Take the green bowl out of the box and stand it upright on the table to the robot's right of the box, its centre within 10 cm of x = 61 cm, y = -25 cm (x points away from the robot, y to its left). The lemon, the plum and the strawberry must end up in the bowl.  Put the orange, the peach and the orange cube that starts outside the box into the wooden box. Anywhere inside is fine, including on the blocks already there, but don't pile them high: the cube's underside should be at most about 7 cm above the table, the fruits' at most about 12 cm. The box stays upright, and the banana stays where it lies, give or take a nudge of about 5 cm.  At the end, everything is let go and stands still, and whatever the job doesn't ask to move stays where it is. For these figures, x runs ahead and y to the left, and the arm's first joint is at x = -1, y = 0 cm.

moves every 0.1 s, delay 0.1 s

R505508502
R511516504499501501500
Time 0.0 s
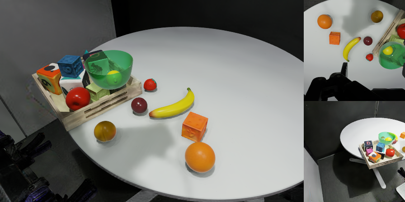C541 R478509328511597522410500543088e370439249

R518527506498501501500
R525536508497501501500
R529541510497501502494
R531543512497501502494
R531542513497500502495
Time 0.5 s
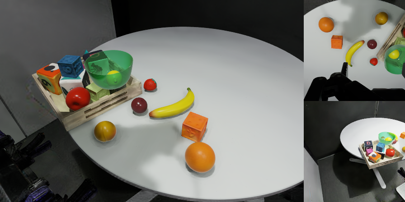C541 R483520329510598518411501545084e376437255

R532540514498500502500
R533538514498500502500
R533536514498501501500
R534537514498501501500
R534538514498500501500
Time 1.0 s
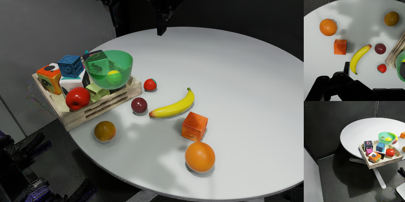C541 R492536332507599514412500547081e388434267

R534538514498500502500
R534539514497500502500
R535539514497501501500
R535539514497501501500
R534540514
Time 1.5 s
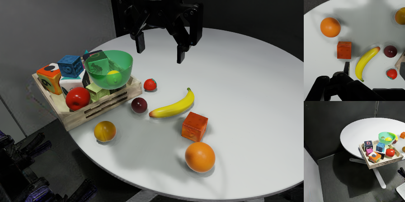C541 R501551336505599510413499548081e400436282

R534540513497500501500
R534540512497500501500
R535540511497500501500
R535541511497501500500
R535541511497501500500
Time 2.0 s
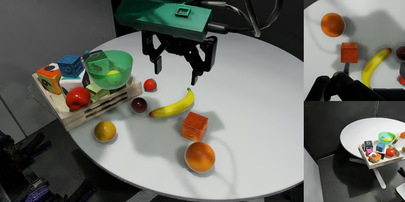C541 R509566339502600505413499550081e412442296

R534542511498501501500
R533542512498500501500
R531541512498500501500
R528538511
R524530510
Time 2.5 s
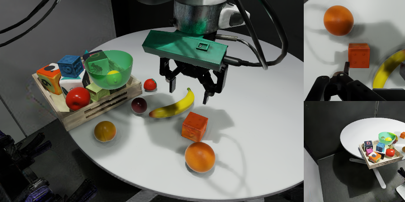C541 R518581341500600500414500551081e422452308

R520524509501500500500
R517519508
R515515508
R513512507
R512510507
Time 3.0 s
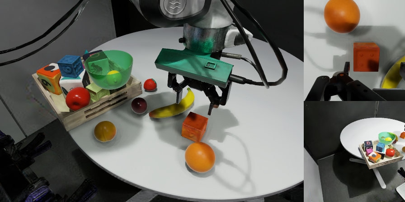C541 R522591343499600498414500552081e428459313

R510509506
R509509506
R508509506
R508508506
R507506505
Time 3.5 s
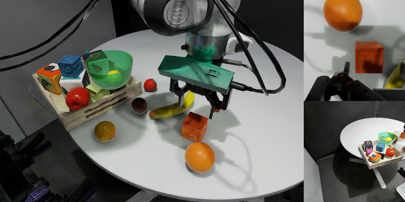C541 R523594343499600498415500552081e431462314

R507503505
R506500505
R506499505
R506498505
R505499505
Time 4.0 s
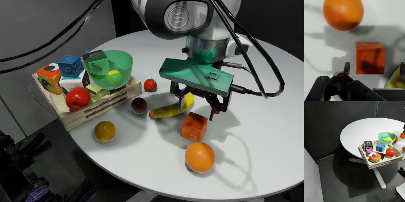C541 R524596343499600498414500552081e431463314

R505499503
R503500502
hold
hold
hold
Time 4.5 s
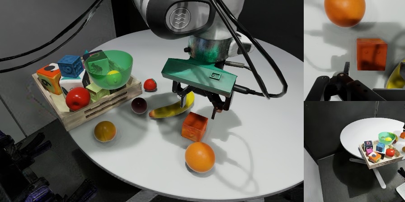C541 R525595344500600501414499551081e432463314

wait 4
R499506499
R499512499
R499518499
R499521499
R499520499
R500517499
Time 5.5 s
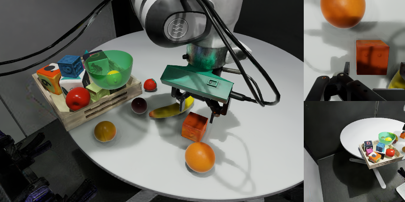C541 R524600344500600500414500551081e433465315

R501513500
R501510500
R501509500
R501509500
R501509500
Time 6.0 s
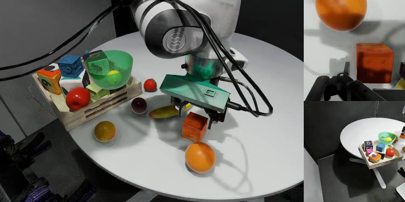C541 R524605344500600500414500552081e435468316

R501506500
R501503501
hold
hold
R500500500500500500460
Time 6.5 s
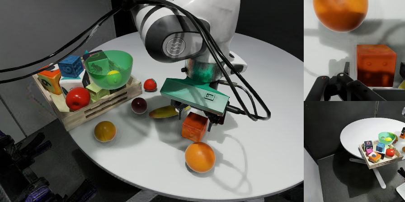C541 R524607344500600500414500551081e436469317

R500500500500500500460
R500500500500500500460
R500500500500500500460
R500500500500500500460
R499500500500500500460
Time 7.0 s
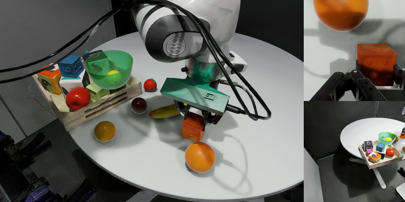C541 R525607344500600500414500551050e436469317

R499500500500500500460
R499500500500500500460
R499500500500500500460
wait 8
R499491500
R499481500
R499463500
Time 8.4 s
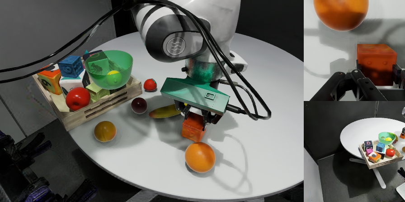C541 R525607344500600500414500551049e435468316

R498446499
R490429501
R482419502
R468419508497502502490
R456423513497503502490
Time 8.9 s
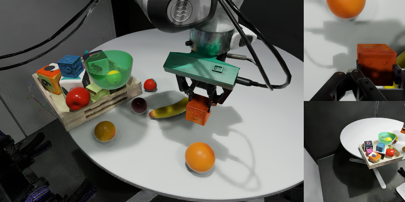C541 R526589348501600503413500550049e430461313

R446432518497503502490
R441439520497504502490
R439447520497504501490
R440452520497504501490
R445459516497504501490
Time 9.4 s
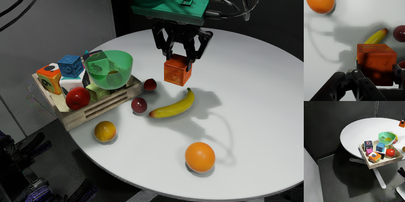C541 R510567360501600502414500551049e416448307

R450465513497504501490
R456470509497503501490
R457474509497503501490
R457476510497503501490
R458477512497504501490
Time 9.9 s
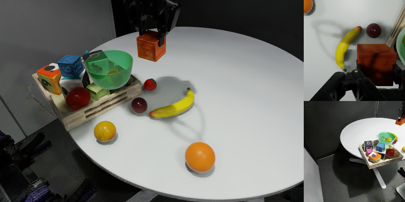C541 R494556370501600502414499551049e407442301

R457477513497504501490
R457478514497504501490
R458479513497503500490
R458481513497503500490
R458482514497503500490
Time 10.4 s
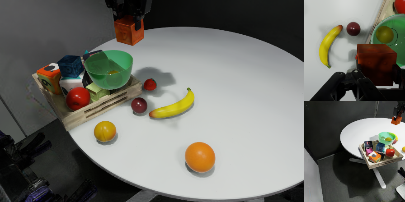C541 R480549379500600502415499552049e401439299

R459483513497504500490
R459484513497504500490
R459486514497504500490
R460487513497503500490
R460489514497503500490
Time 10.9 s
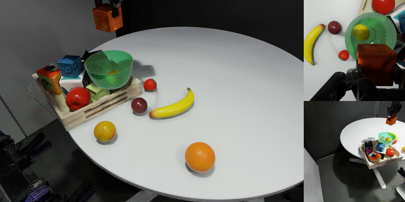C541 R465545390500600503415498553049e397438297

R460490514497503500490
R461491514497504499490
R461493515497504499490
R462495516496504499490
R463496516496504499490
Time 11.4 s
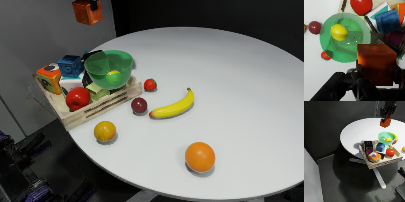C541 R449543399499600503415498553049e394438298

R465499517496504499490
R466503519496503499490
R468506520496503499490
R470513521496504499490
R472519523497504498490
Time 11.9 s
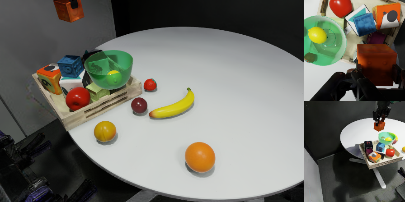C541 R433544407498600502416497554049e392438300

R474523523497504498490
R478530522498504498490
R482535519498504498490
R485539517498504498490
R491540513498504499490
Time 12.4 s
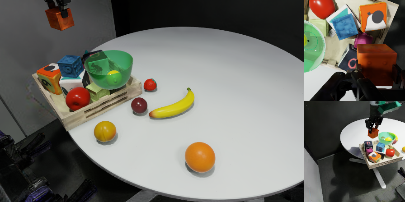C541 R422554414499600501416498555049e391441308

R495540510498503499490
R499538506499503499490
R501534504499503499490
R501524502499503499490
R500520500499504499490
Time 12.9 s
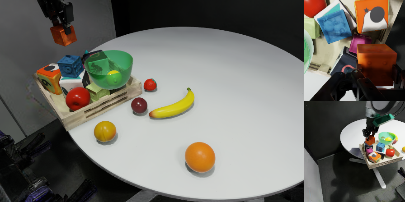C541 R420569417499600500416499554049e392445316

R500517500499504500490
R500516499500503500490
R500515499500503500490
R500513498
R500512498
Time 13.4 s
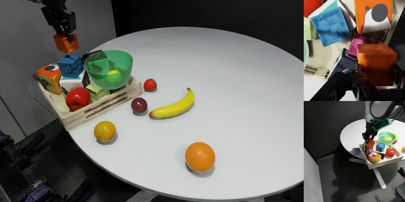C541 R420575418500600501417499555049e393448319

R500510498
R500510498
R500510498
R500507498
R500505497
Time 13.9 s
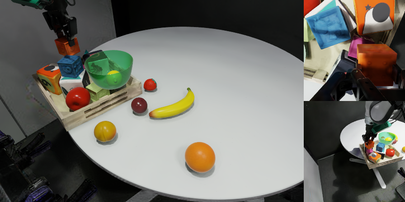C541 R420579418500600501417499555049e393449321

R500502497
R501501498
R501500498
R501500498
R501500498
R501500497
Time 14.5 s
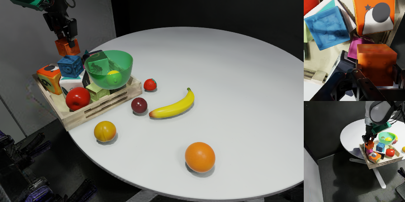C541 R420580418499600501417499556049e393449322

R501500497
R501500498
hold
hold
hold
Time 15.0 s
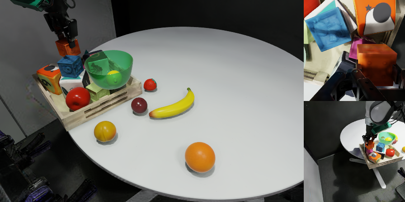C541 R420580417500600501418499557049e393449322

hold
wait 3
R500504499
R499509499
R499517499
R500522500
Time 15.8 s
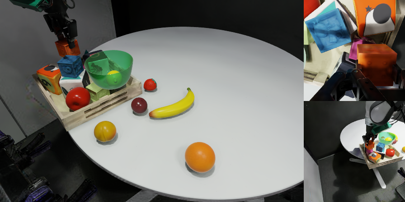C541 R420581417500600500418500557049e393449322

R500519503
R501519504
R500517505
R500515505
R500512505
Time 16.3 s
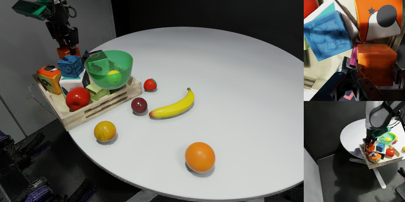C541 R420587416499600499418500557049e393451324

R500511506
R500511506
R500512506
R500512506
R500509506
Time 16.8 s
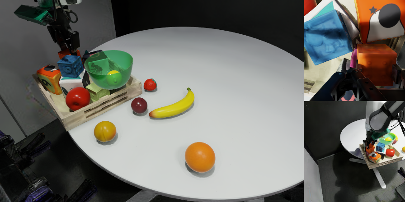C541 R420590416500600499418500558049e393453326

R500507506
R499504506
R499503506
R499503506
R499503506
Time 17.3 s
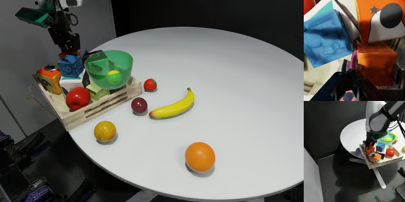C541 R420591416500600499418500558049e393453327

R499503505
R499502504
R500501503500499500521
R500500502500499500521
R501499502500499500521
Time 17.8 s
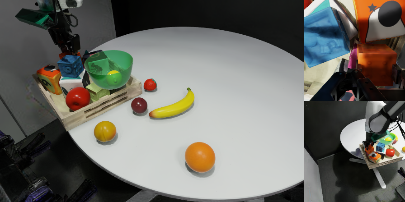C541 R419592417500600500418500557051e393454327

R501499501500499500515
R501500500500500500506
hold
hold
hold
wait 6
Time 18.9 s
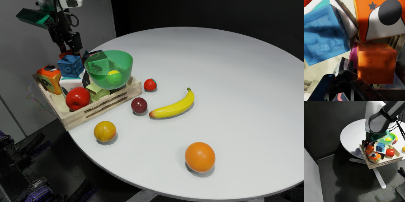C541 R420592417500600500418500557070e393454327

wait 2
R500490500
R501480500
R503462498
R505447494
R518435484499497502500
R530431475500495503500
R538442469500494503470
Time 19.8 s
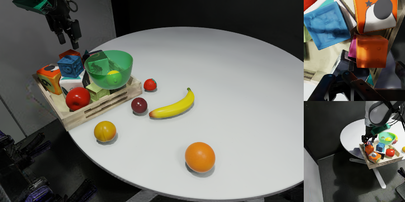C541 R422580418499600502417498556070e394450322

R540455465501494504470
R535468465501495504472
R532479465501495505482
R531484466500495505492
R530486467500495505500
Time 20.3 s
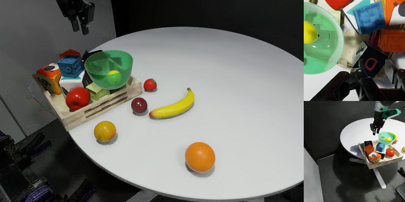C541 R439565410495600504414494551039e397444312

R532487467501495504500
R533488468501495504500
R532490468501495505500
R533492468501495505500
R534494469502495505500
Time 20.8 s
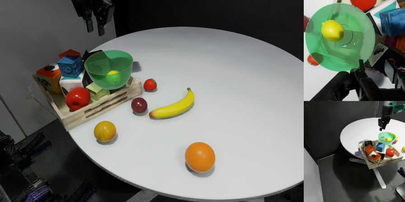C541 R454562400491599505412490546040e401443308

R534495471502495505500
R534498473502495505500
R535500474501494505500
R534505477501495504500
R531509481501495504500
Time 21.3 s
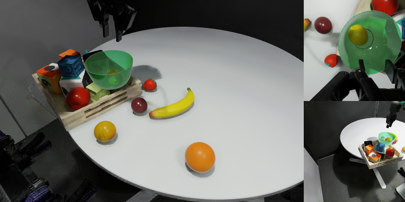C541 R468562389486599507410485540040e405443305

R525510486501496504500
R520512490500497503500
R515511493500498502500
R512510495
R510508496
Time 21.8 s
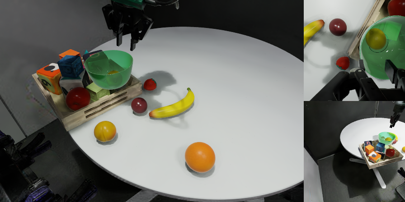C541 R477566383484598507409482537040e409445307

R509506497
R508507498
R507507499
R506508499
R506508500
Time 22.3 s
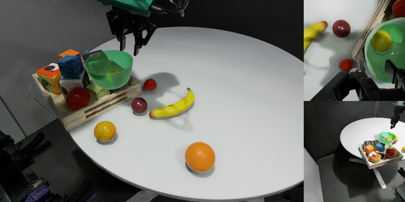C541 R479569382482598507409481536040e411446308

R505506501
R505503501
R505501502
R504500502
R504500502
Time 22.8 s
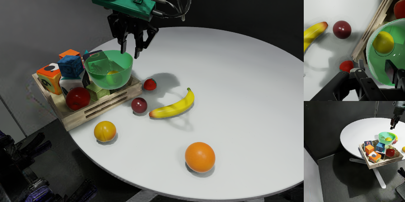C541 R479571381482598506409481536040e412447309

R504500501
R504500501
R502500501
hold
hold
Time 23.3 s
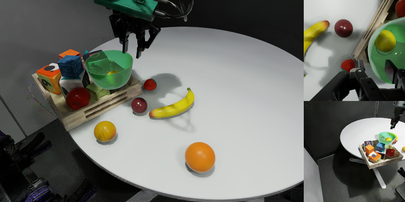C541 R480571381482598507409481536040e412447309

hold
hold
hold
hold
hold
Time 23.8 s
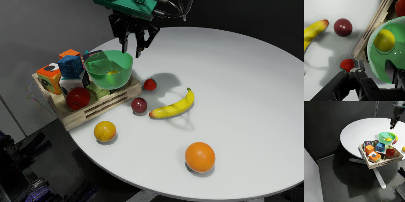C541 R480571382483598507409481536040e412448310

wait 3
R498513500
R496523501
R495528501
R493530501
R492526501
R492521501
R493516501
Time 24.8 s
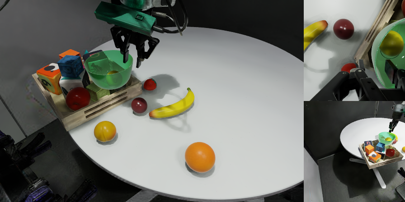C541 R480580382483598506409482537040e414450313

R493512500
R494508500
R494507500
R494508500
R493509500
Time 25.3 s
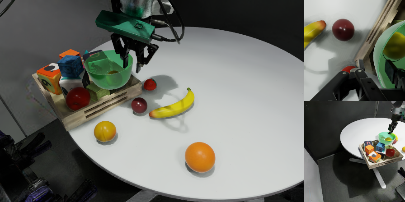C541 R479584383483598506409482537040e415452315

R493510500
R493507500
R494504500
R494502500
R495500500
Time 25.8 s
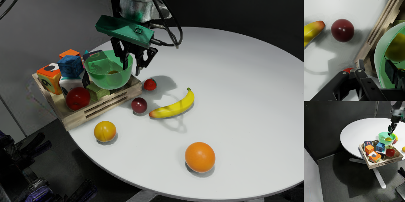C541 R479587383483598506409482537040e415453316

R495500500501499501460
R495500499501499501460
R497500498501499501462
R499499498500500500472
R500498498500500500482
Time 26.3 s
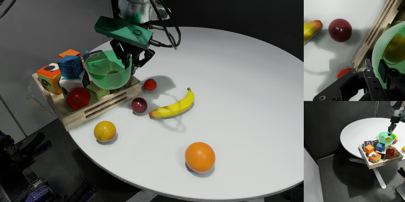C541 R477587383482598507409481536013e415453316

R500497498500500500491
R500497499
R501498498
R500499499
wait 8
R500490499
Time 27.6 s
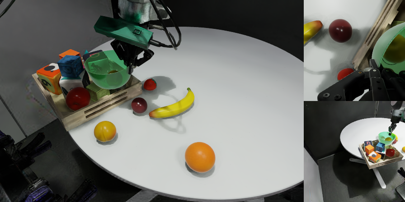C541 R477587383482598507409481536003e415452315

R500480499
R505465495
R510454490
R522457482499508501497
R532465476499513501497
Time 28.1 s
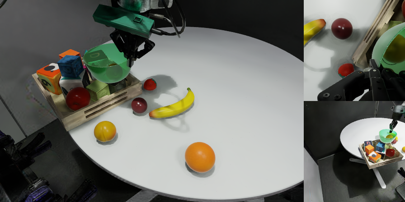C541 R479578382483598507408482535003e414449312

R537476473499517501497
R539488472499518502497
R540495473498519502497
R539498477499519502497
R540501479499519502497
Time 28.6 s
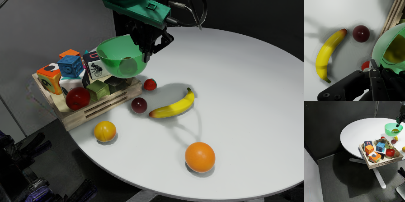C541 R492570370486598510416482551003e414447306

R541503481500520502497
R542506482500519503497
R543509482500519503497
R545511482500520503497
R545512483500519502497
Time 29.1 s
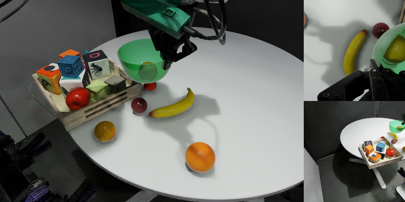C541 R506569359488598513429482569003e419448304

R545513483500520502497
R545514483500520502497
R545515484500519502497
R546517483500519502497
R547518483500519502497
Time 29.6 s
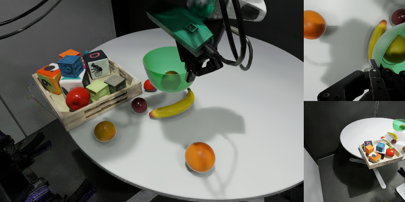C541 R520572350491598516447482583003e425452305

R546519483500519501497
R546521483500519501497
R546522483500519501497
R546523484500519501497
R546527484500518501497
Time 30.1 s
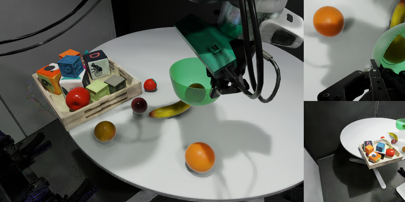C541 R533578340494598518467481593003e433458305

R546530485500516501497
R544533486500515501497
R537536491500510500497
R529537496500506500497
R521531502500504500497
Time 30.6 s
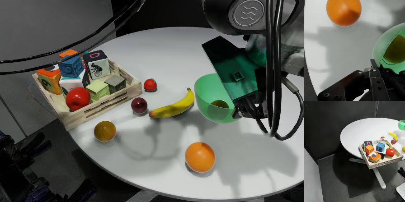C541 R545586331496598518483482597003e441467305

R516528507
R513525510
R512523510
R511522509
R511520508
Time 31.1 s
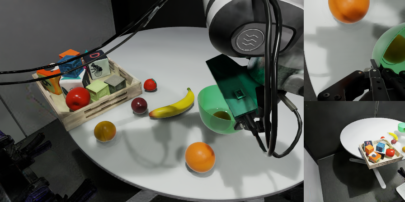C541 R547594330496598517485482597003e445473307

R510518508
R510517507
R510517508
R510517508
R509514508
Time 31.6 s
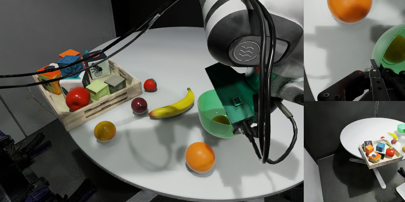C541 R547598330496598517485483597003e446475307

R509512507
R509509507
R509508507
R509507507
R509508508
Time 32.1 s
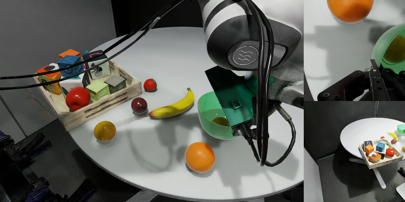C541 R547600331496598517486483597003e447476307

R507508506
R506507504
R503504502501499500527
R502501500501499500527
R499501499500499500525
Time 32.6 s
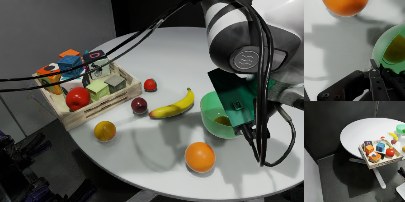C541 R550601333497598519486481597009e448479308

R498500499500499500516
R497499500500499500507
R498498500
R498498500
R498498500
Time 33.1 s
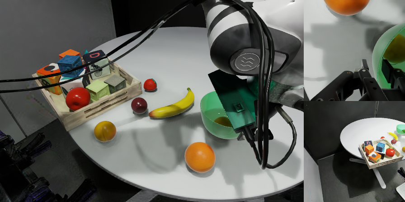C541 R550602332497598519485481597030e448479308

R498498500
R498498500
R498498500
R498498500
R498498500
R498498500
R498499500
R498499500
R497499499
R497500499
R498500499
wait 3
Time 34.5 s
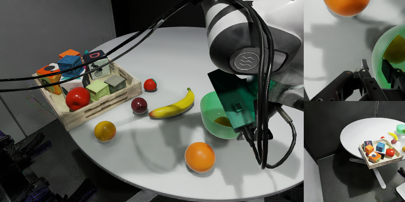C541 R549601332497598519485481597030e448478307

hold
R500490500
R500480500
R500463499
R499449498
R485451489497500501500
R471459482495501502500
R461471477494502502500
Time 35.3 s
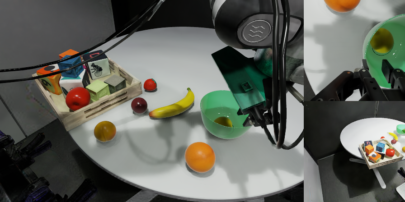C541 R550588333499598520483480597030e444471306

R454486474490503502500
R452495472487503500500
R455503473486503499540
R460506476486502498540
R469506480488503498540
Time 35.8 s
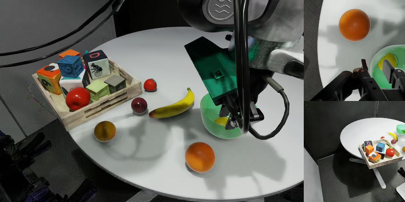C541 R535584325498600509483490598037e434460306

R477505482492503498540
R484505484494503498537
R489504485496503498528
R493502486497503498519
R496501489497502498510
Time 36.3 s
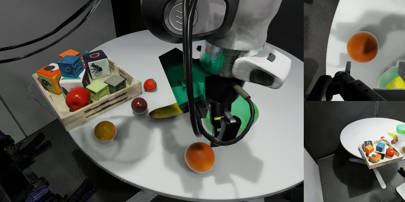C541 R525588321498600503483497599082e429456307

R499499492497502498500
R502500494497502498500
R503501494497502498500
R504503494498502498500
R504503494498502498500
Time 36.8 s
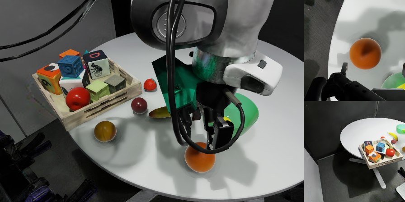C541 R522590319498600502484498599088e428455307

R505502495498502498500
R507500497
R508499498
R508498499
R508498499
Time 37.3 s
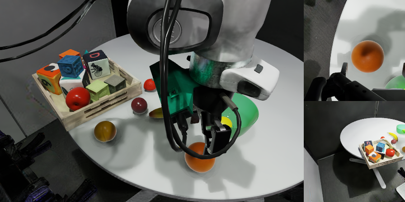C541 R521591318499600501484498599088e428455307

R508498499
R507498498
R506498498
R505499498
R504499499
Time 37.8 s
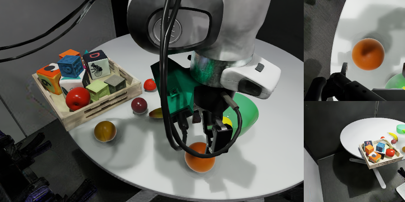C541 R523591318500600501485499599088e428455307

R503500500
R502501500
R501502500
R500503499
R500503499
R500502499
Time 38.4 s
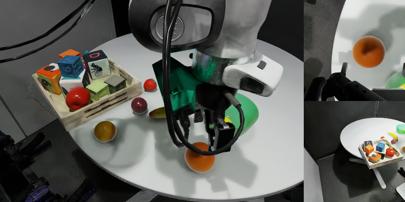C541 R523590318501600500485500599088e428455307

hold
hold
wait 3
R499512501
R499525501
R499534501
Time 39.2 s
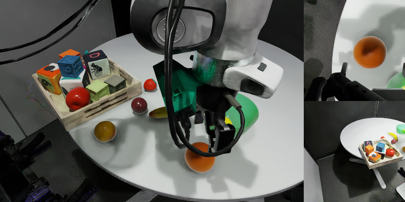C541 R523592318500600499485501599088e429456308

R501538503
R504531504
R506527504
R507522504503499498500
R507519504504499498500
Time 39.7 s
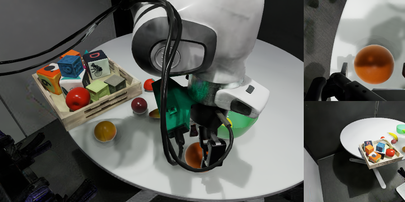C541 R522602317498600497486503599088e433462311

R506517504504499498500
R505515503504499499500
R505513503503499498500
R505513504503499498500
R505513504504499498500
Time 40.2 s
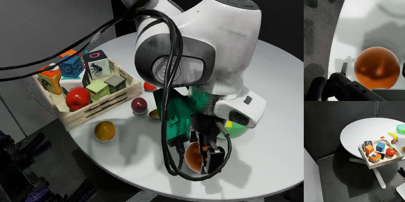C541 R522607317498600497486503599088e435465312

R504512504504499498500
R504509504504498498500
R504506503503498498500
R504504504504499498500
R504502504504499498500
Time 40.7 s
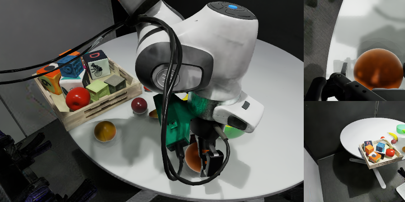C541 R522610317498600497486503599088e436466313

R504502504504499498460
R504502503503499498460
R503502502503499499460
R501501501502499499460
R499502501501500500460
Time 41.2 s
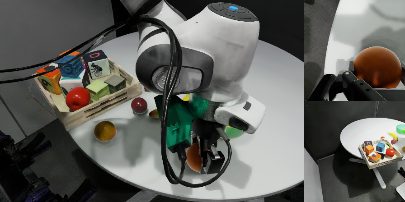C541 R524610318500600499485501599069e437466312

R498502501500500500460
R497502501500500500460
R497502501
R497502500
R497502500
R497502500
R497502500
R497502500
R497502500
R497502500
R497502500
R497502500
R497502500
R497502500
R497492500
R497482500
R494465504
R490448508
R478436519
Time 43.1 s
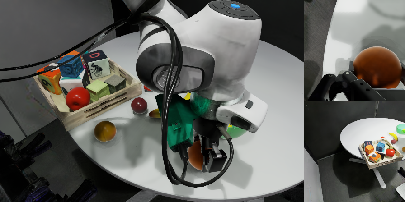C541 R525608319501600501485499599069e436465311

R465430529
R457439534499502502490
R454450533498502502490
R456462527498502503490
R459469523498503503490
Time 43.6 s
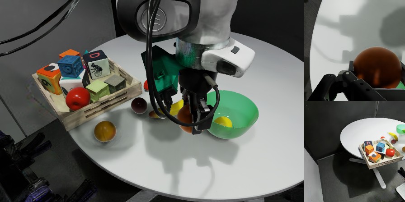C541 R517590333502600502483498598069e424454310

R462472521497503502490
R464473521497503502490
R463474523497503502490
R462475525498503502490
R463476524498503501490
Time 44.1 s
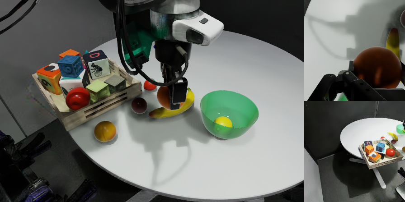C541 R506583346501600502483498599069e416449309

R463477524498502501490
R463478524497502501490
R464478524497503502490
R464479525497503502490
R465481526498503501490
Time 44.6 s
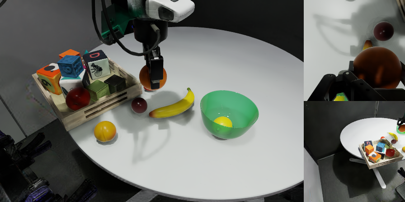C541 R494578359501600502483498599069e409446308

R466482525498503501490
R465483526498503501490
R464484526497502501490
R465484526497502501490
R466485527497502501490
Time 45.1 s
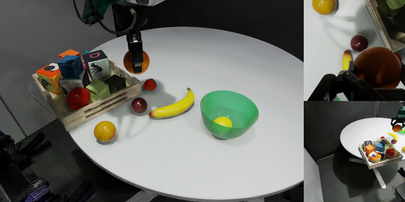C541 R483575373501600503483498599069e405444309

R467485528497503501490
R470485528497503501490
R470486529497503500490
R471487530496503500490
R472488529496503500490
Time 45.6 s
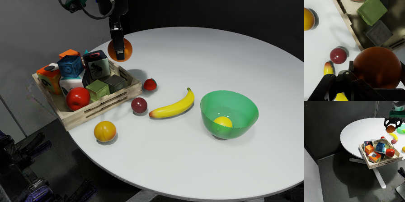C541 R470572386500600503483497598069e401444311

R473491530496503500490
R474493531496503499490
R476496531495503499490
R475498532495502499490
R476500533495502499490
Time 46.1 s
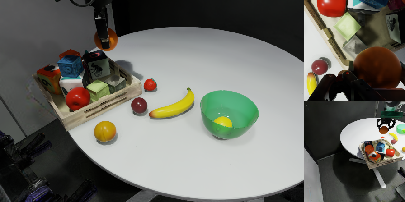C541 R458570400499600504483496598069e398445314

R477501532495503499490
R477503532496503499490
R477506533496503499490
R477507533496503499490
R478512532496503499490
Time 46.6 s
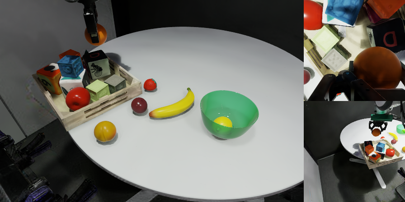C541 R447572413499600503482496598069e396449320

R479516531496503499490
R485523523496504499490
R492526516496504500490
R498522509497504499490
R503519505498503499490
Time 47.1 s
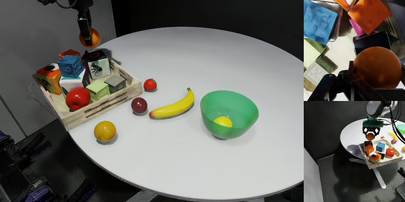C541 R439580422499600501482499598069e394455328

R504515504499503499490
R503513503499503499490
R503510503499503499490
R504508503
R504506503
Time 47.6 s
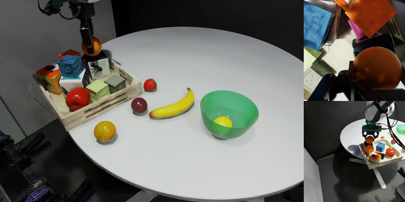C541 R439587422499600500483500599069e395458332

R504506503
R503506503
R503506503
R503503503
R504501502
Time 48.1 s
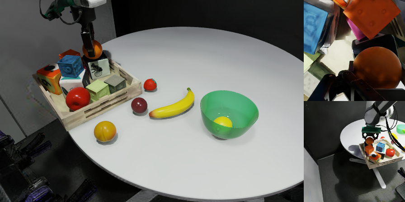C541 R439591422500600500483500599069e395460334

R504499502
R504498502
R503498502
R503498502
R503499501
R502499500
R502499499499501500518
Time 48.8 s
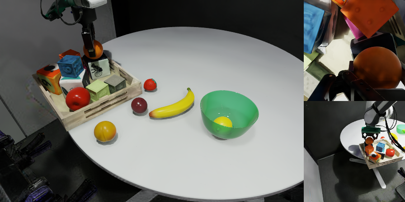C541 R440591423500600501484499599069e395460334

R501499499499501500518
R501499498499500500518
R500499498499500500513
R500499498
R500499498
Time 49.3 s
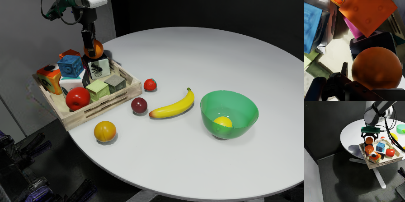C541 R440591423500600500485500599087e395461334

hold
hold
hold
hold
hold
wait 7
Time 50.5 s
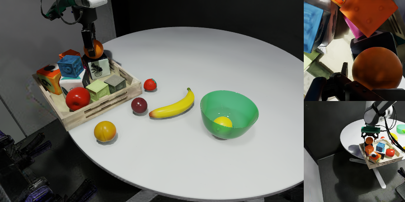C541 R440591423500600500485500599087e395460334

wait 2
R500490499
R500480499
R499462499
R499447500
R506437496
R514434491
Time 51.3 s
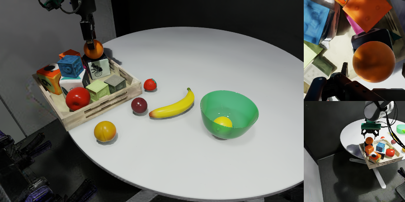C541 R441582423501600499485501599087e394457331

R526455484
R535477479
R539497478
R541511476500498501486
R541517477500498501486
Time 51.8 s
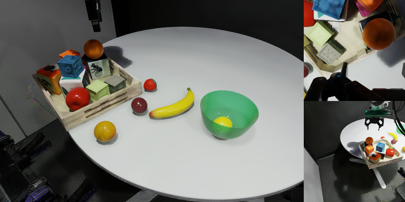C541 R452567418501600499487501599086e396452324

R540519480501498501488
R540522483502498501500
R540524485502498501500
R539525488503498501500
R539527489503498501500
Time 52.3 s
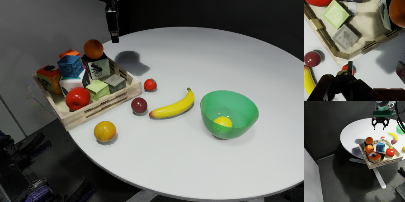C541 R467572408500600497487503599073e402453324

R539529491504498501500
R539529493504498500500
R539530494504498500500
R539531495504498500500
R536532497504498501500
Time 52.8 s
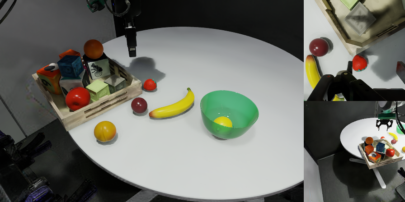C541 R480581400500600497487503599073e408457326

R532531499504498501500
R524526503504498501500
R519524506504498500500
R514522508504498500500
R512521509504498501500
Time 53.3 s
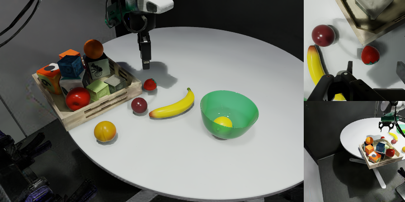C541 R489589396500600496487504599073e413462329

R511519508504498501500
R510517508505499501500
R509516508505499501500
R507516509505499501500
R506516509505499501500
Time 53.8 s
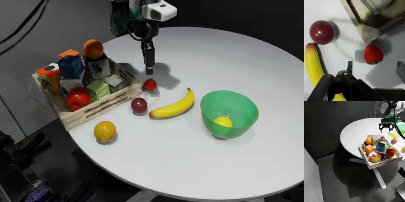C541 R492593395500600496486504599073e415465331

R506516509505498500500
R505513509504498500500
R505510509504499501500
R504508510504499501500
R504507510505499501500
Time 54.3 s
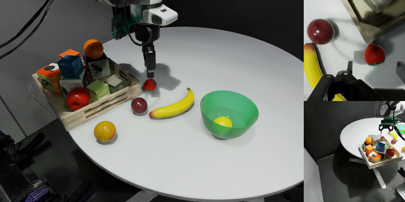C541 R492596395501600496486504599073e416467332

R503507509505499501500
R503507508504499501500
R504506506503499501500
R503504505
R502502503
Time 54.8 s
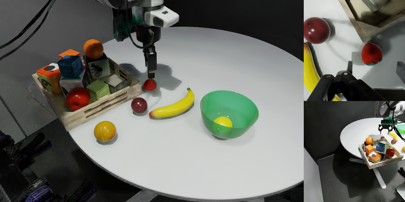C541 R493597397500600499486501599073e417468332

R500501502
hold
hold
hold
hold
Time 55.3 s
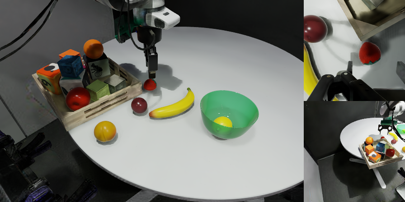C541 R493598397499600500485500599073e418469332

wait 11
R499510499
R498519499
R498521500
R498525501
R499525502
R499523503
R500520503
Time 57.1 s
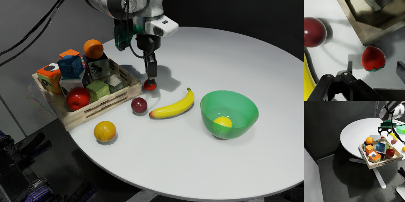C541 R492604396500600499485501599073e418471334

R501516504
R502514505
R502513505
R502514505
R502513506
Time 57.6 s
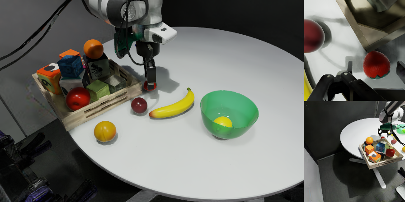C541 R492609396500600498486502599073e419473335

R503511506
R503508506
R504506506
R503505506
R503504506502499500460
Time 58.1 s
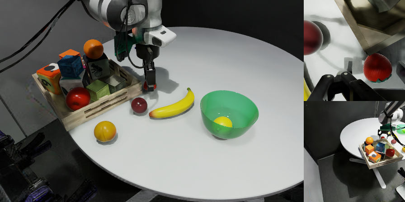C541 R492611396500600498486502599073e419475336

R503504505502499500460
R503504503501500500460
R502502501501500500460
R501501500500500500460
R499500500500500500460
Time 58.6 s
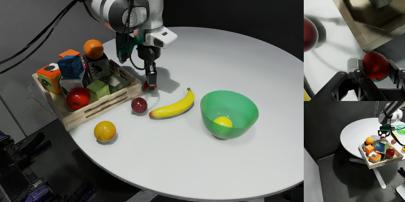C541 R493612397500600500485500599043e420476336

R499500500500500500460
R498500500500500500460
R499500499500500500460
R499500499
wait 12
R499491499
R499481499
R502463497
R504446495
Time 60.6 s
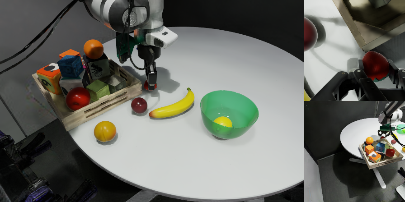C541 R493611398500600501485499599042e420475335

R516433484499498498490
R526428473499495496490
R531438465499494495490
R531452462498494496490
R529465463498495497490
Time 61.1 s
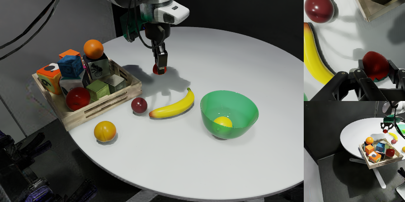C541 R503592394505600504482497598042e419466329

R530475464498495497490
R532479465498495496490
R534481467499494496490
R537483467499494495490
R539484468499494494490
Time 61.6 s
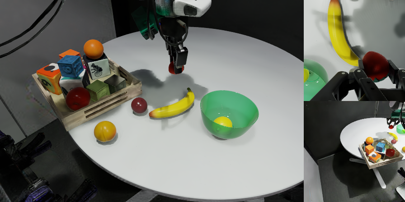C541 R515585383509599505476497597042e422462323

R539486469500495494490
R539488469500495494490
R540491470500495494490
R540493472500494495490
R540498473500494495490
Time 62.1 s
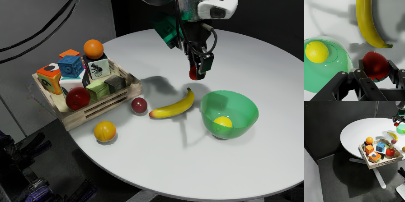C541 R529582371516599507470498596042e426462319

R542502475501494495490
R543506478501495495490
R544511480501495495490
R544516482501495495490
R543518484502495495490
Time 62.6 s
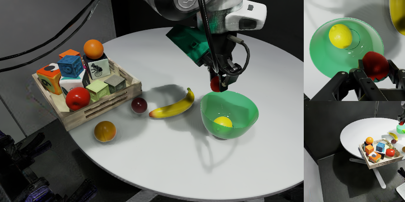C541 R542584359521597508464500593042e433465315

R539523487502496495490
R536527490501497496490
R527531496501498497490
R521531502
R515523506
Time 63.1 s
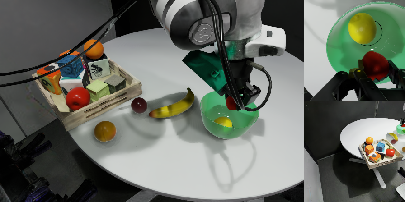C541 R551595351524596510461500592042e440472314

R513518508
R512514508
R511512507
R510510506
R510509505
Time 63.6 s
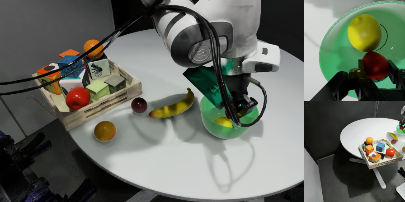C541 R552603352525596510461500592042e443478315

R510508504
R510508504
R509508504
R509507505
R509504505
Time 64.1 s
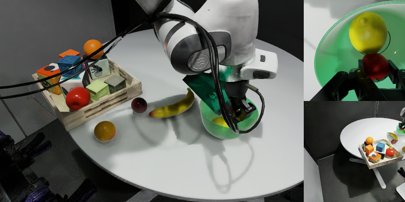C541 R553607352525596510461500592042e445480315

R509501505
R509498505
R509497505
R508497504
R505499503
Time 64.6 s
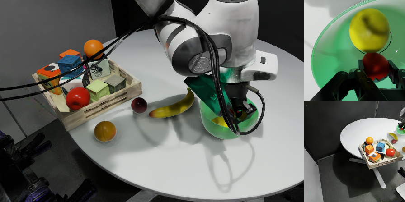C541 R554607352526596511461500592042e445482315

R502501501
R499502501
R498501500500499502514
R497500500500499502511
R498499499500500501511
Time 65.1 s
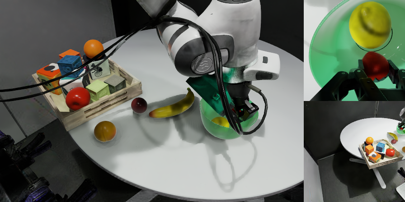C541 R555608353526596511460500592044e446483315

R499499499500500501506
R498499499
R498499500
hold
hold
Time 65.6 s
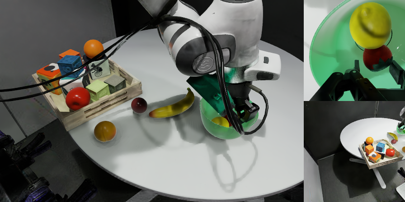C541 R555608353525596511460499592053e446483315

hold
hold
hold
hold
hold
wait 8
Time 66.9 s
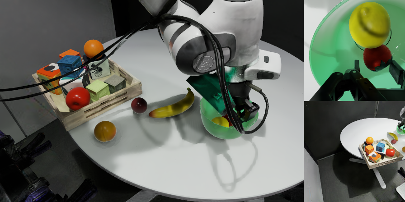C541 R555607353525596511460499592053e446482315

R499490499
R499480499
R499463499
R498449497
R482442493
R465440489497500501500
R450454487495500503534
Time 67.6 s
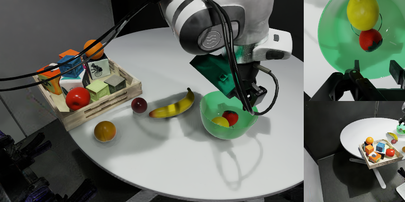C541 R555593355525596514460497592053e442475313

R442468487495501504534
R442479486495502504532
R444488485495502503523
R445491484495503503514
R448492484496503503500
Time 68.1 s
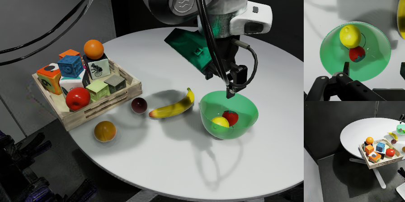C541 R537582353519598511458498591085e431459310

R449492485496503503500
R449493485497503502500
R450493486497503502500
R450494487497503502500
R451495487497503501500
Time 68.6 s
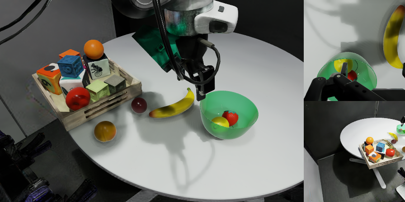C541 R518581350513599508458498591088e421451307

R453496488497503501500
R454497488497503501500
R455498489497503501500
R456499490498503500500
R456500490498503500500
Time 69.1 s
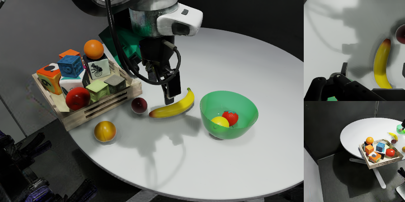C541 R499582347507600505458498591088e413444302

R456501490498503500500
R458502491498503500500
R459504492499503500500
R460505492499503500500
R461506493499503499500
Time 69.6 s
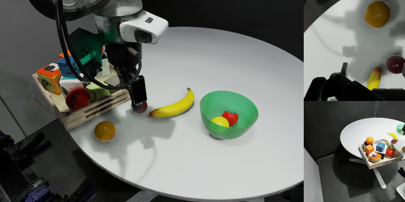C541 R480584344501600502458499591088e406440297

R465508494499503499500
R471508496499503499500
R482505498500503498500
R489506500500503497500
R493506501501503496500
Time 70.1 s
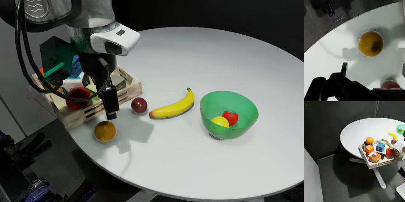C541 R466588341497600499458499591088e403439294

R494507502501502496500
R495506503501502496500
R497505504501503496500
R501503505501503497500
R503504505501503497500
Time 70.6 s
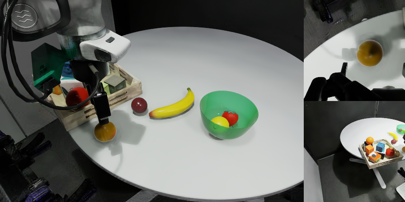C541 R461591340497600499457500590088e402438295

R504505505501503497500
R504507506501504496500
R505509506501504496500
R506508506501504497500
R507507506501504497500
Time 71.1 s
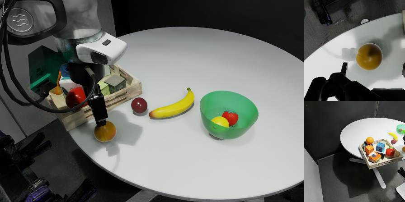C541 R460592340497600499457500590088e402438295

R508505506501503497500
R509504506501503497500
R509503506501503497500
R509503506501503497500
R508504505500502497500
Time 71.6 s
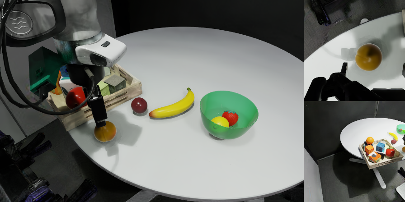C541 R460593340498600500459499591088e403439296

R506503504
R504502503
R503500502
R503499501
R503499499
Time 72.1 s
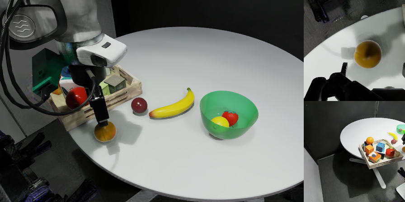C541 R461594342500600500460500592088e403439297

R502499498
R501499497
R500499498
hold
hold
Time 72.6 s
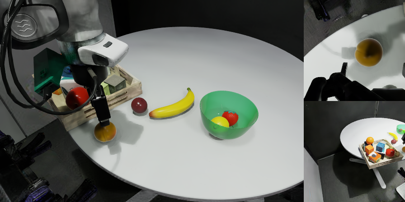C541 R462594341500600500460500592088e404440298

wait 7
R499514499
R500525499
R500528499
R502532501
R504531501
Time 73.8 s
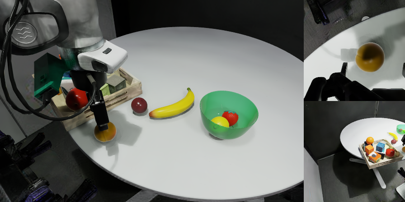C541 R460598341499600499461501592088e405441301

R506529502
R507526502
R507522502
R507517503
R506514503
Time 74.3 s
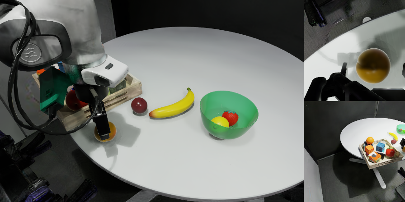C541 R460606340499600498461501592088e409445308

R505513503
R505514503
R505515502
R505513502
R505510502
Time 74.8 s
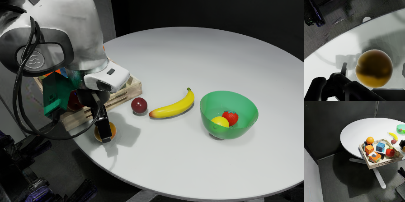C541 R460609341499600498461501592088e412447310

R505508502
R504506502
R503504501
R502503500501499500460
R501501500501500500460
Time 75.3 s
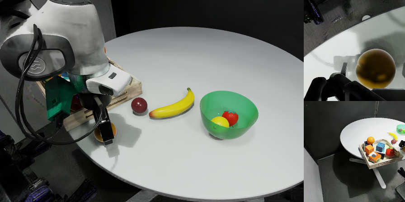C541 R461611341500600499460500592087e414449311

R500500500500500500460
R500499500500500500460
R499499500500500500460
R499500500500500500460
R499500500500500500460
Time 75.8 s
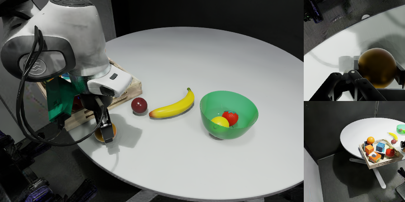C541 R462611341500600500460500592056e414449311

R499500500500500500460
R499500500500500500460
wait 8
R499490499
R499480499
R498462503
R496446506
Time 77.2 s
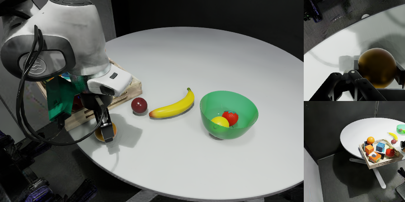C541 R462611341500600500460500592056e413448310

R488435521
R481431534
R477441539
R478454540
R482466536
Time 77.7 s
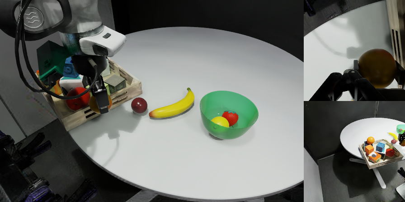C541 R459592353501600502458499591056e403441301

R486477536497502501490
R488482537497502500490
R489485540497502500490
R489490542497502500490
R490496543496502500490
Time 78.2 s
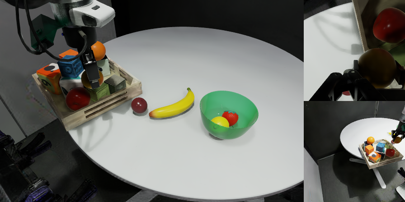C541 R452584368500600503458497591056e398439300

R491500543496502500490
R493512537496502500490
R496519529496503500490
R499520519497503500490
R502521511497503500490
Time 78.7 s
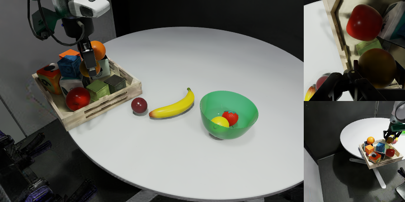C541 R447585382500600502458498591056e398442308

R504519507498503500490
R505517505499503500490
R505514504
R505511504
R505510503
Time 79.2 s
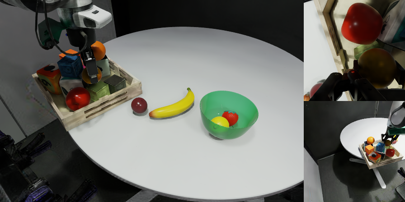C541 R447593384499600500459500591056e400446314

R505509503
R505508503
R505508503
R505505503
R506502502
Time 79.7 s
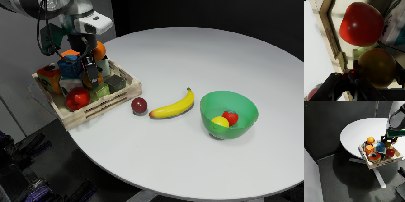C541 R447596384500600500460500592056e401448317

R506500502
R506498502
R506498502
R506498502
R505499501
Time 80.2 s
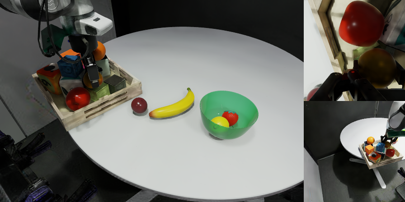C541 R447597384500600500460500592056e401448318

R503500501
R500500500499500500519
R499500500499500500519
R498500499499500500519
R499500499499500500513
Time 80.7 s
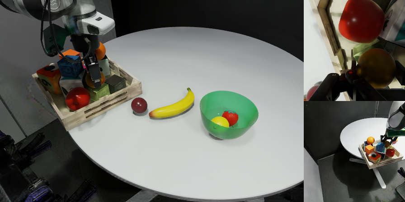C541 R448597385500600501460500592066e401448318

hold
hold
hold
hold
hold
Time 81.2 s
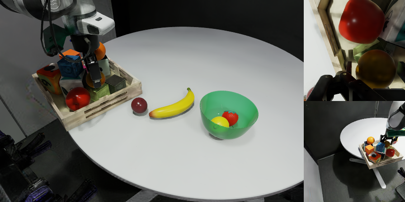C541 R448597384500600500460500592075e401448318

hold
hold
hold
hold
hold
hold
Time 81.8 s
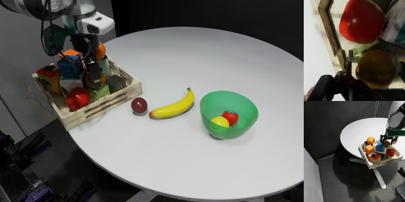C541 R448597384500600500460500592075e401448318

hold
hold
hold
R500490499
R500480499
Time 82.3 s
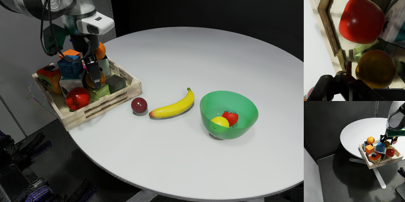C541 R448597384500600500460500592075e401448317

R499462500
R498446500
R508440494
R518441487
R529463480502502501500
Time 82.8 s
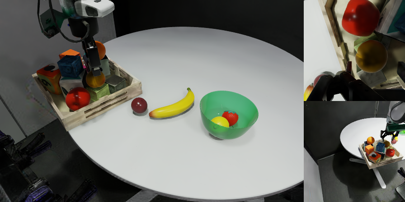C541 R450584385501600498460502592075e399444312

R536486477502504501500
R538504477501504501500
R539516477500505501505
R539521481501505501505
R540523486502505501500
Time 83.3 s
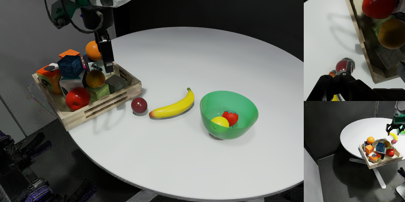C541 R464579376501600498468502595078e401442307

R540525489503505501500
R538525491503505500500
R530521495503503500500
R526520497503502500500
R521518500
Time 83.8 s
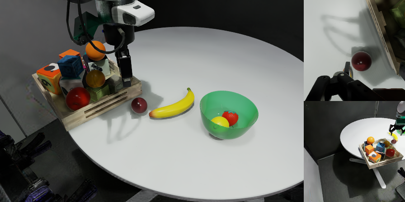C541 R476587370500600497476503597080e407446311

R519516500503500500500
R517515500503499500500
R515513501503499500500
R512510502504499500500
R510510503504499500500
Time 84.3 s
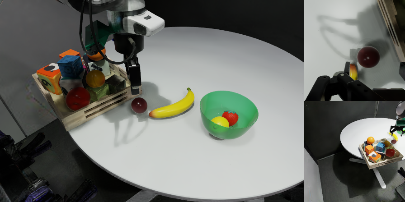C541 R481591368500600497478503597080e410450315

R508510504504498500500
R507511504504498500500
R507512504504498500500
R506510504504498500500
R505508505504499500500
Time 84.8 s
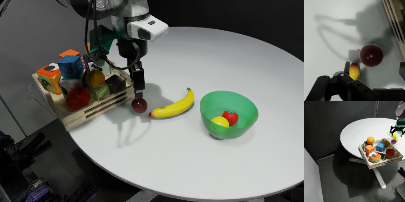C541 R483594367500600497478503597080e412451316

R503506506504499500500
R502504506504499500500
R502503506504498500500
R502503506504498500500
R502503504503499500500
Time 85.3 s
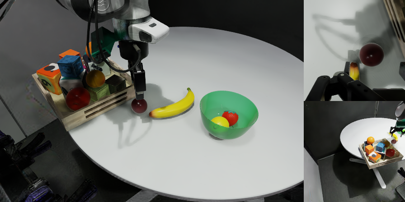C541 R484595367500600498478502597080e413452317

R501502502
hold
hold
hold
hold
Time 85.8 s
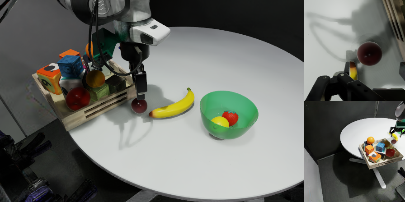C541 R484596368500600500477500597080e414453317

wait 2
R500512499
R500522499
R500526499
R500529499
R501526500
R502521501
R503516502
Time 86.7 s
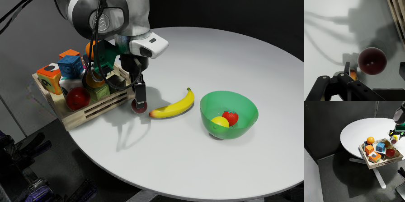C541 R484604368500600500477500597080e416456320

R503513502
R502511502
R502511501
R502511501
R502510501
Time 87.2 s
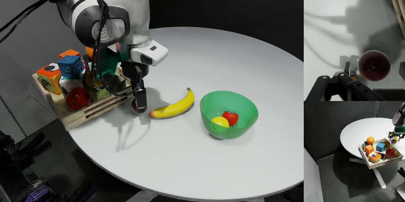C541 R484609368500600500477500597080e418459323

R502507501
R502504501
R501502501
hold
R501501501500499500460
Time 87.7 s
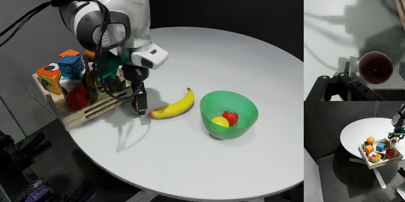C541 R484611368500600500477500597080e419460323

R501501500500500500460
R500501500500500500460
R500501500500500500460
R500500500500500500460
R500500500500500500460
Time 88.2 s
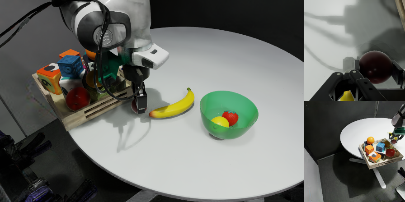C541 R484611368500600500477500597053e419461323

R500500500500500500460
R500500500500500500460
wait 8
R500490500
R500480500
R504463498
R507447496500501500490
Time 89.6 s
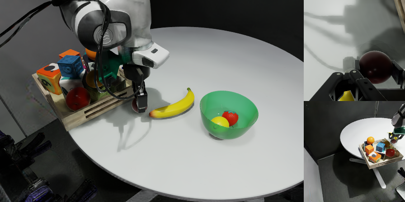C541 R485610369500600501477500597053e419460323

R514443492499509501490
R518445489498517501490
R522453487498524501490
R524462487497528501490
R527470487497529501490
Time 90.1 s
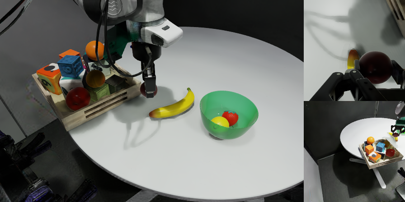C541 R494594368501600503492497600053e417454317

R529475488496530502490
R531478489497530502490
R534481491497530502490
R537485491497530501490
R538489491497531502490
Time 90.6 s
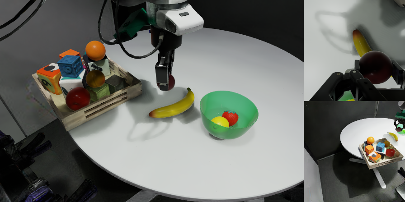C541 R506585364501600502527497596053e418454316

R540492491497531502490
R541493491498531502490
R542495491498531502490
R543496492498531502490
R543498492497531502490
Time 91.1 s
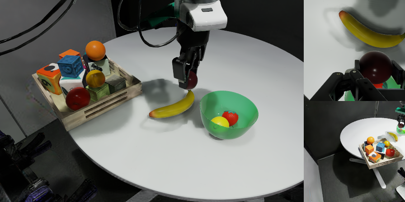C541 R521582361501600502559497580053e423460319

R543500493497531502490
R543508493497528501490
R544515493497524501490
R543520493497522501490
R531529495497515502490
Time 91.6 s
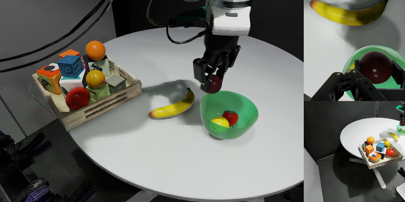C541 R536584357501600502582498557053e432469321

R520533498497510502490
R509529501498506502490
R503525504498504501490
R501518505499503501490
R502514505499503500490
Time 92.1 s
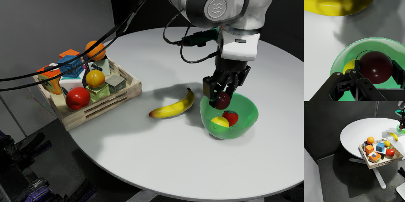C541 R542597355500600500586500550053e438480324

R503510504500503500490
R503508503500503499490
R503505503500503499490
R502505503500503499490
R502505503500503500490
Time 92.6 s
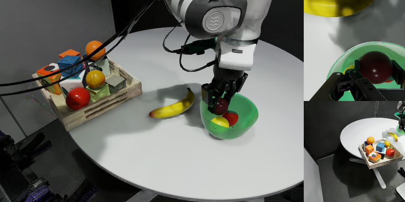C541 R542602356500600500587500550053e440484324

R502505503
R502505502
R502503502
R502500503
R502498503
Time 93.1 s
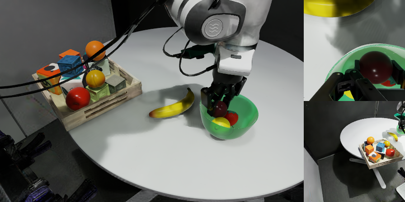C541 R542605356499600500587500550053e440485325

R502496503
R502496503
R501496503
R501497502
R500498501
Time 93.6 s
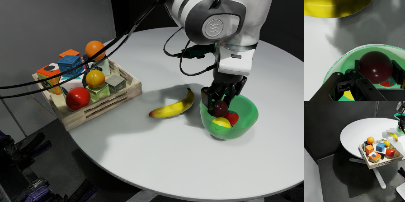C541 R543604356500600501587500549053e441486325

R499499500499501500514
R499499499499500500510
R499499499499500500510
R499499499499500500505
hold
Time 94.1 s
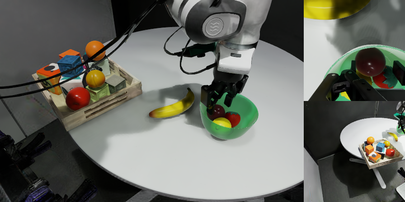C541 R543604357500600501588500547063e441486325

R499500499
R499500499
R499500499
hold
hold
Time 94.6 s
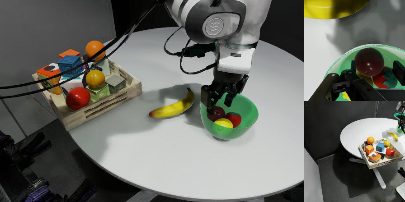C541 R543604356500600500588500547063e440485325

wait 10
R499489499
R499479499
R499461499
R498445499
R494430497501500501517
R490421494501500501517
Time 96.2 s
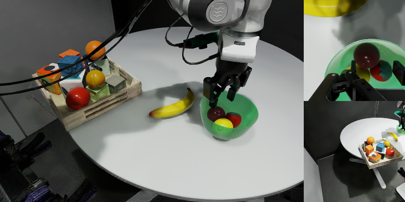C541 R544595356501600499588500548064e439481324

R483418489501500501515
R477419484501500501505
R475435484
R475449485
R477462487
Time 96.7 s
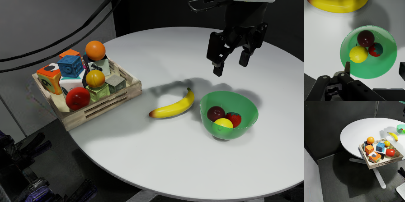C541 R542567352501600498588500548080e432467319

R479469488
R484480492
R487488496
R490495498
R492498499
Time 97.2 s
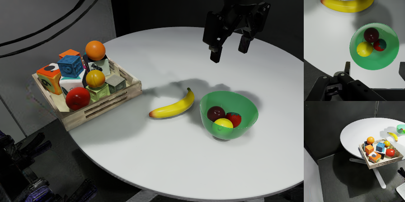C541 R538558349500600499588501548080e427460315

R494499500
R495497500
R496496500
R498496500
R500497500
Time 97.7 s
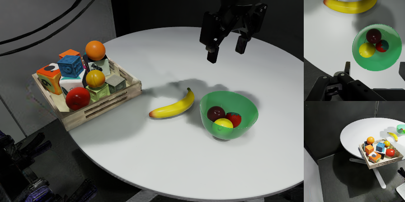C541 R536558349499600499588501548080e426459315

R501499500
R502501500
R502502501
R502502501
R502502501
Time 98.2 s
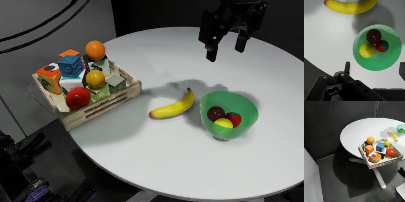C541 R536557349499600500588501548080e426458314

R502501501
R502501500
R502501500
hold
hold
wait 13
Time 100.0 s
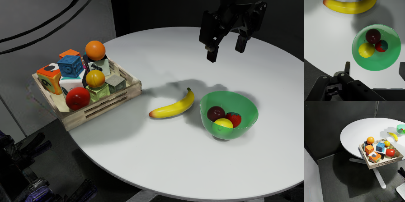C541 R536557349500600499588500548080e426458315

hold
hold
hold
hold
hold
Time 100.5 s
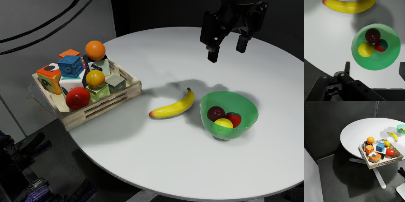C541 R537557349500600499588500548080e426458315

hold
hold
hold
hold
hold
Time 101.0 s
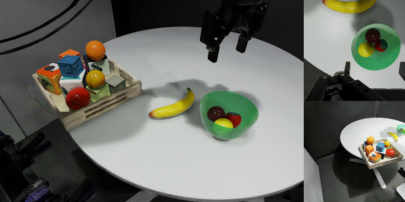C541 R537557349500600499588500548080e426458315

done
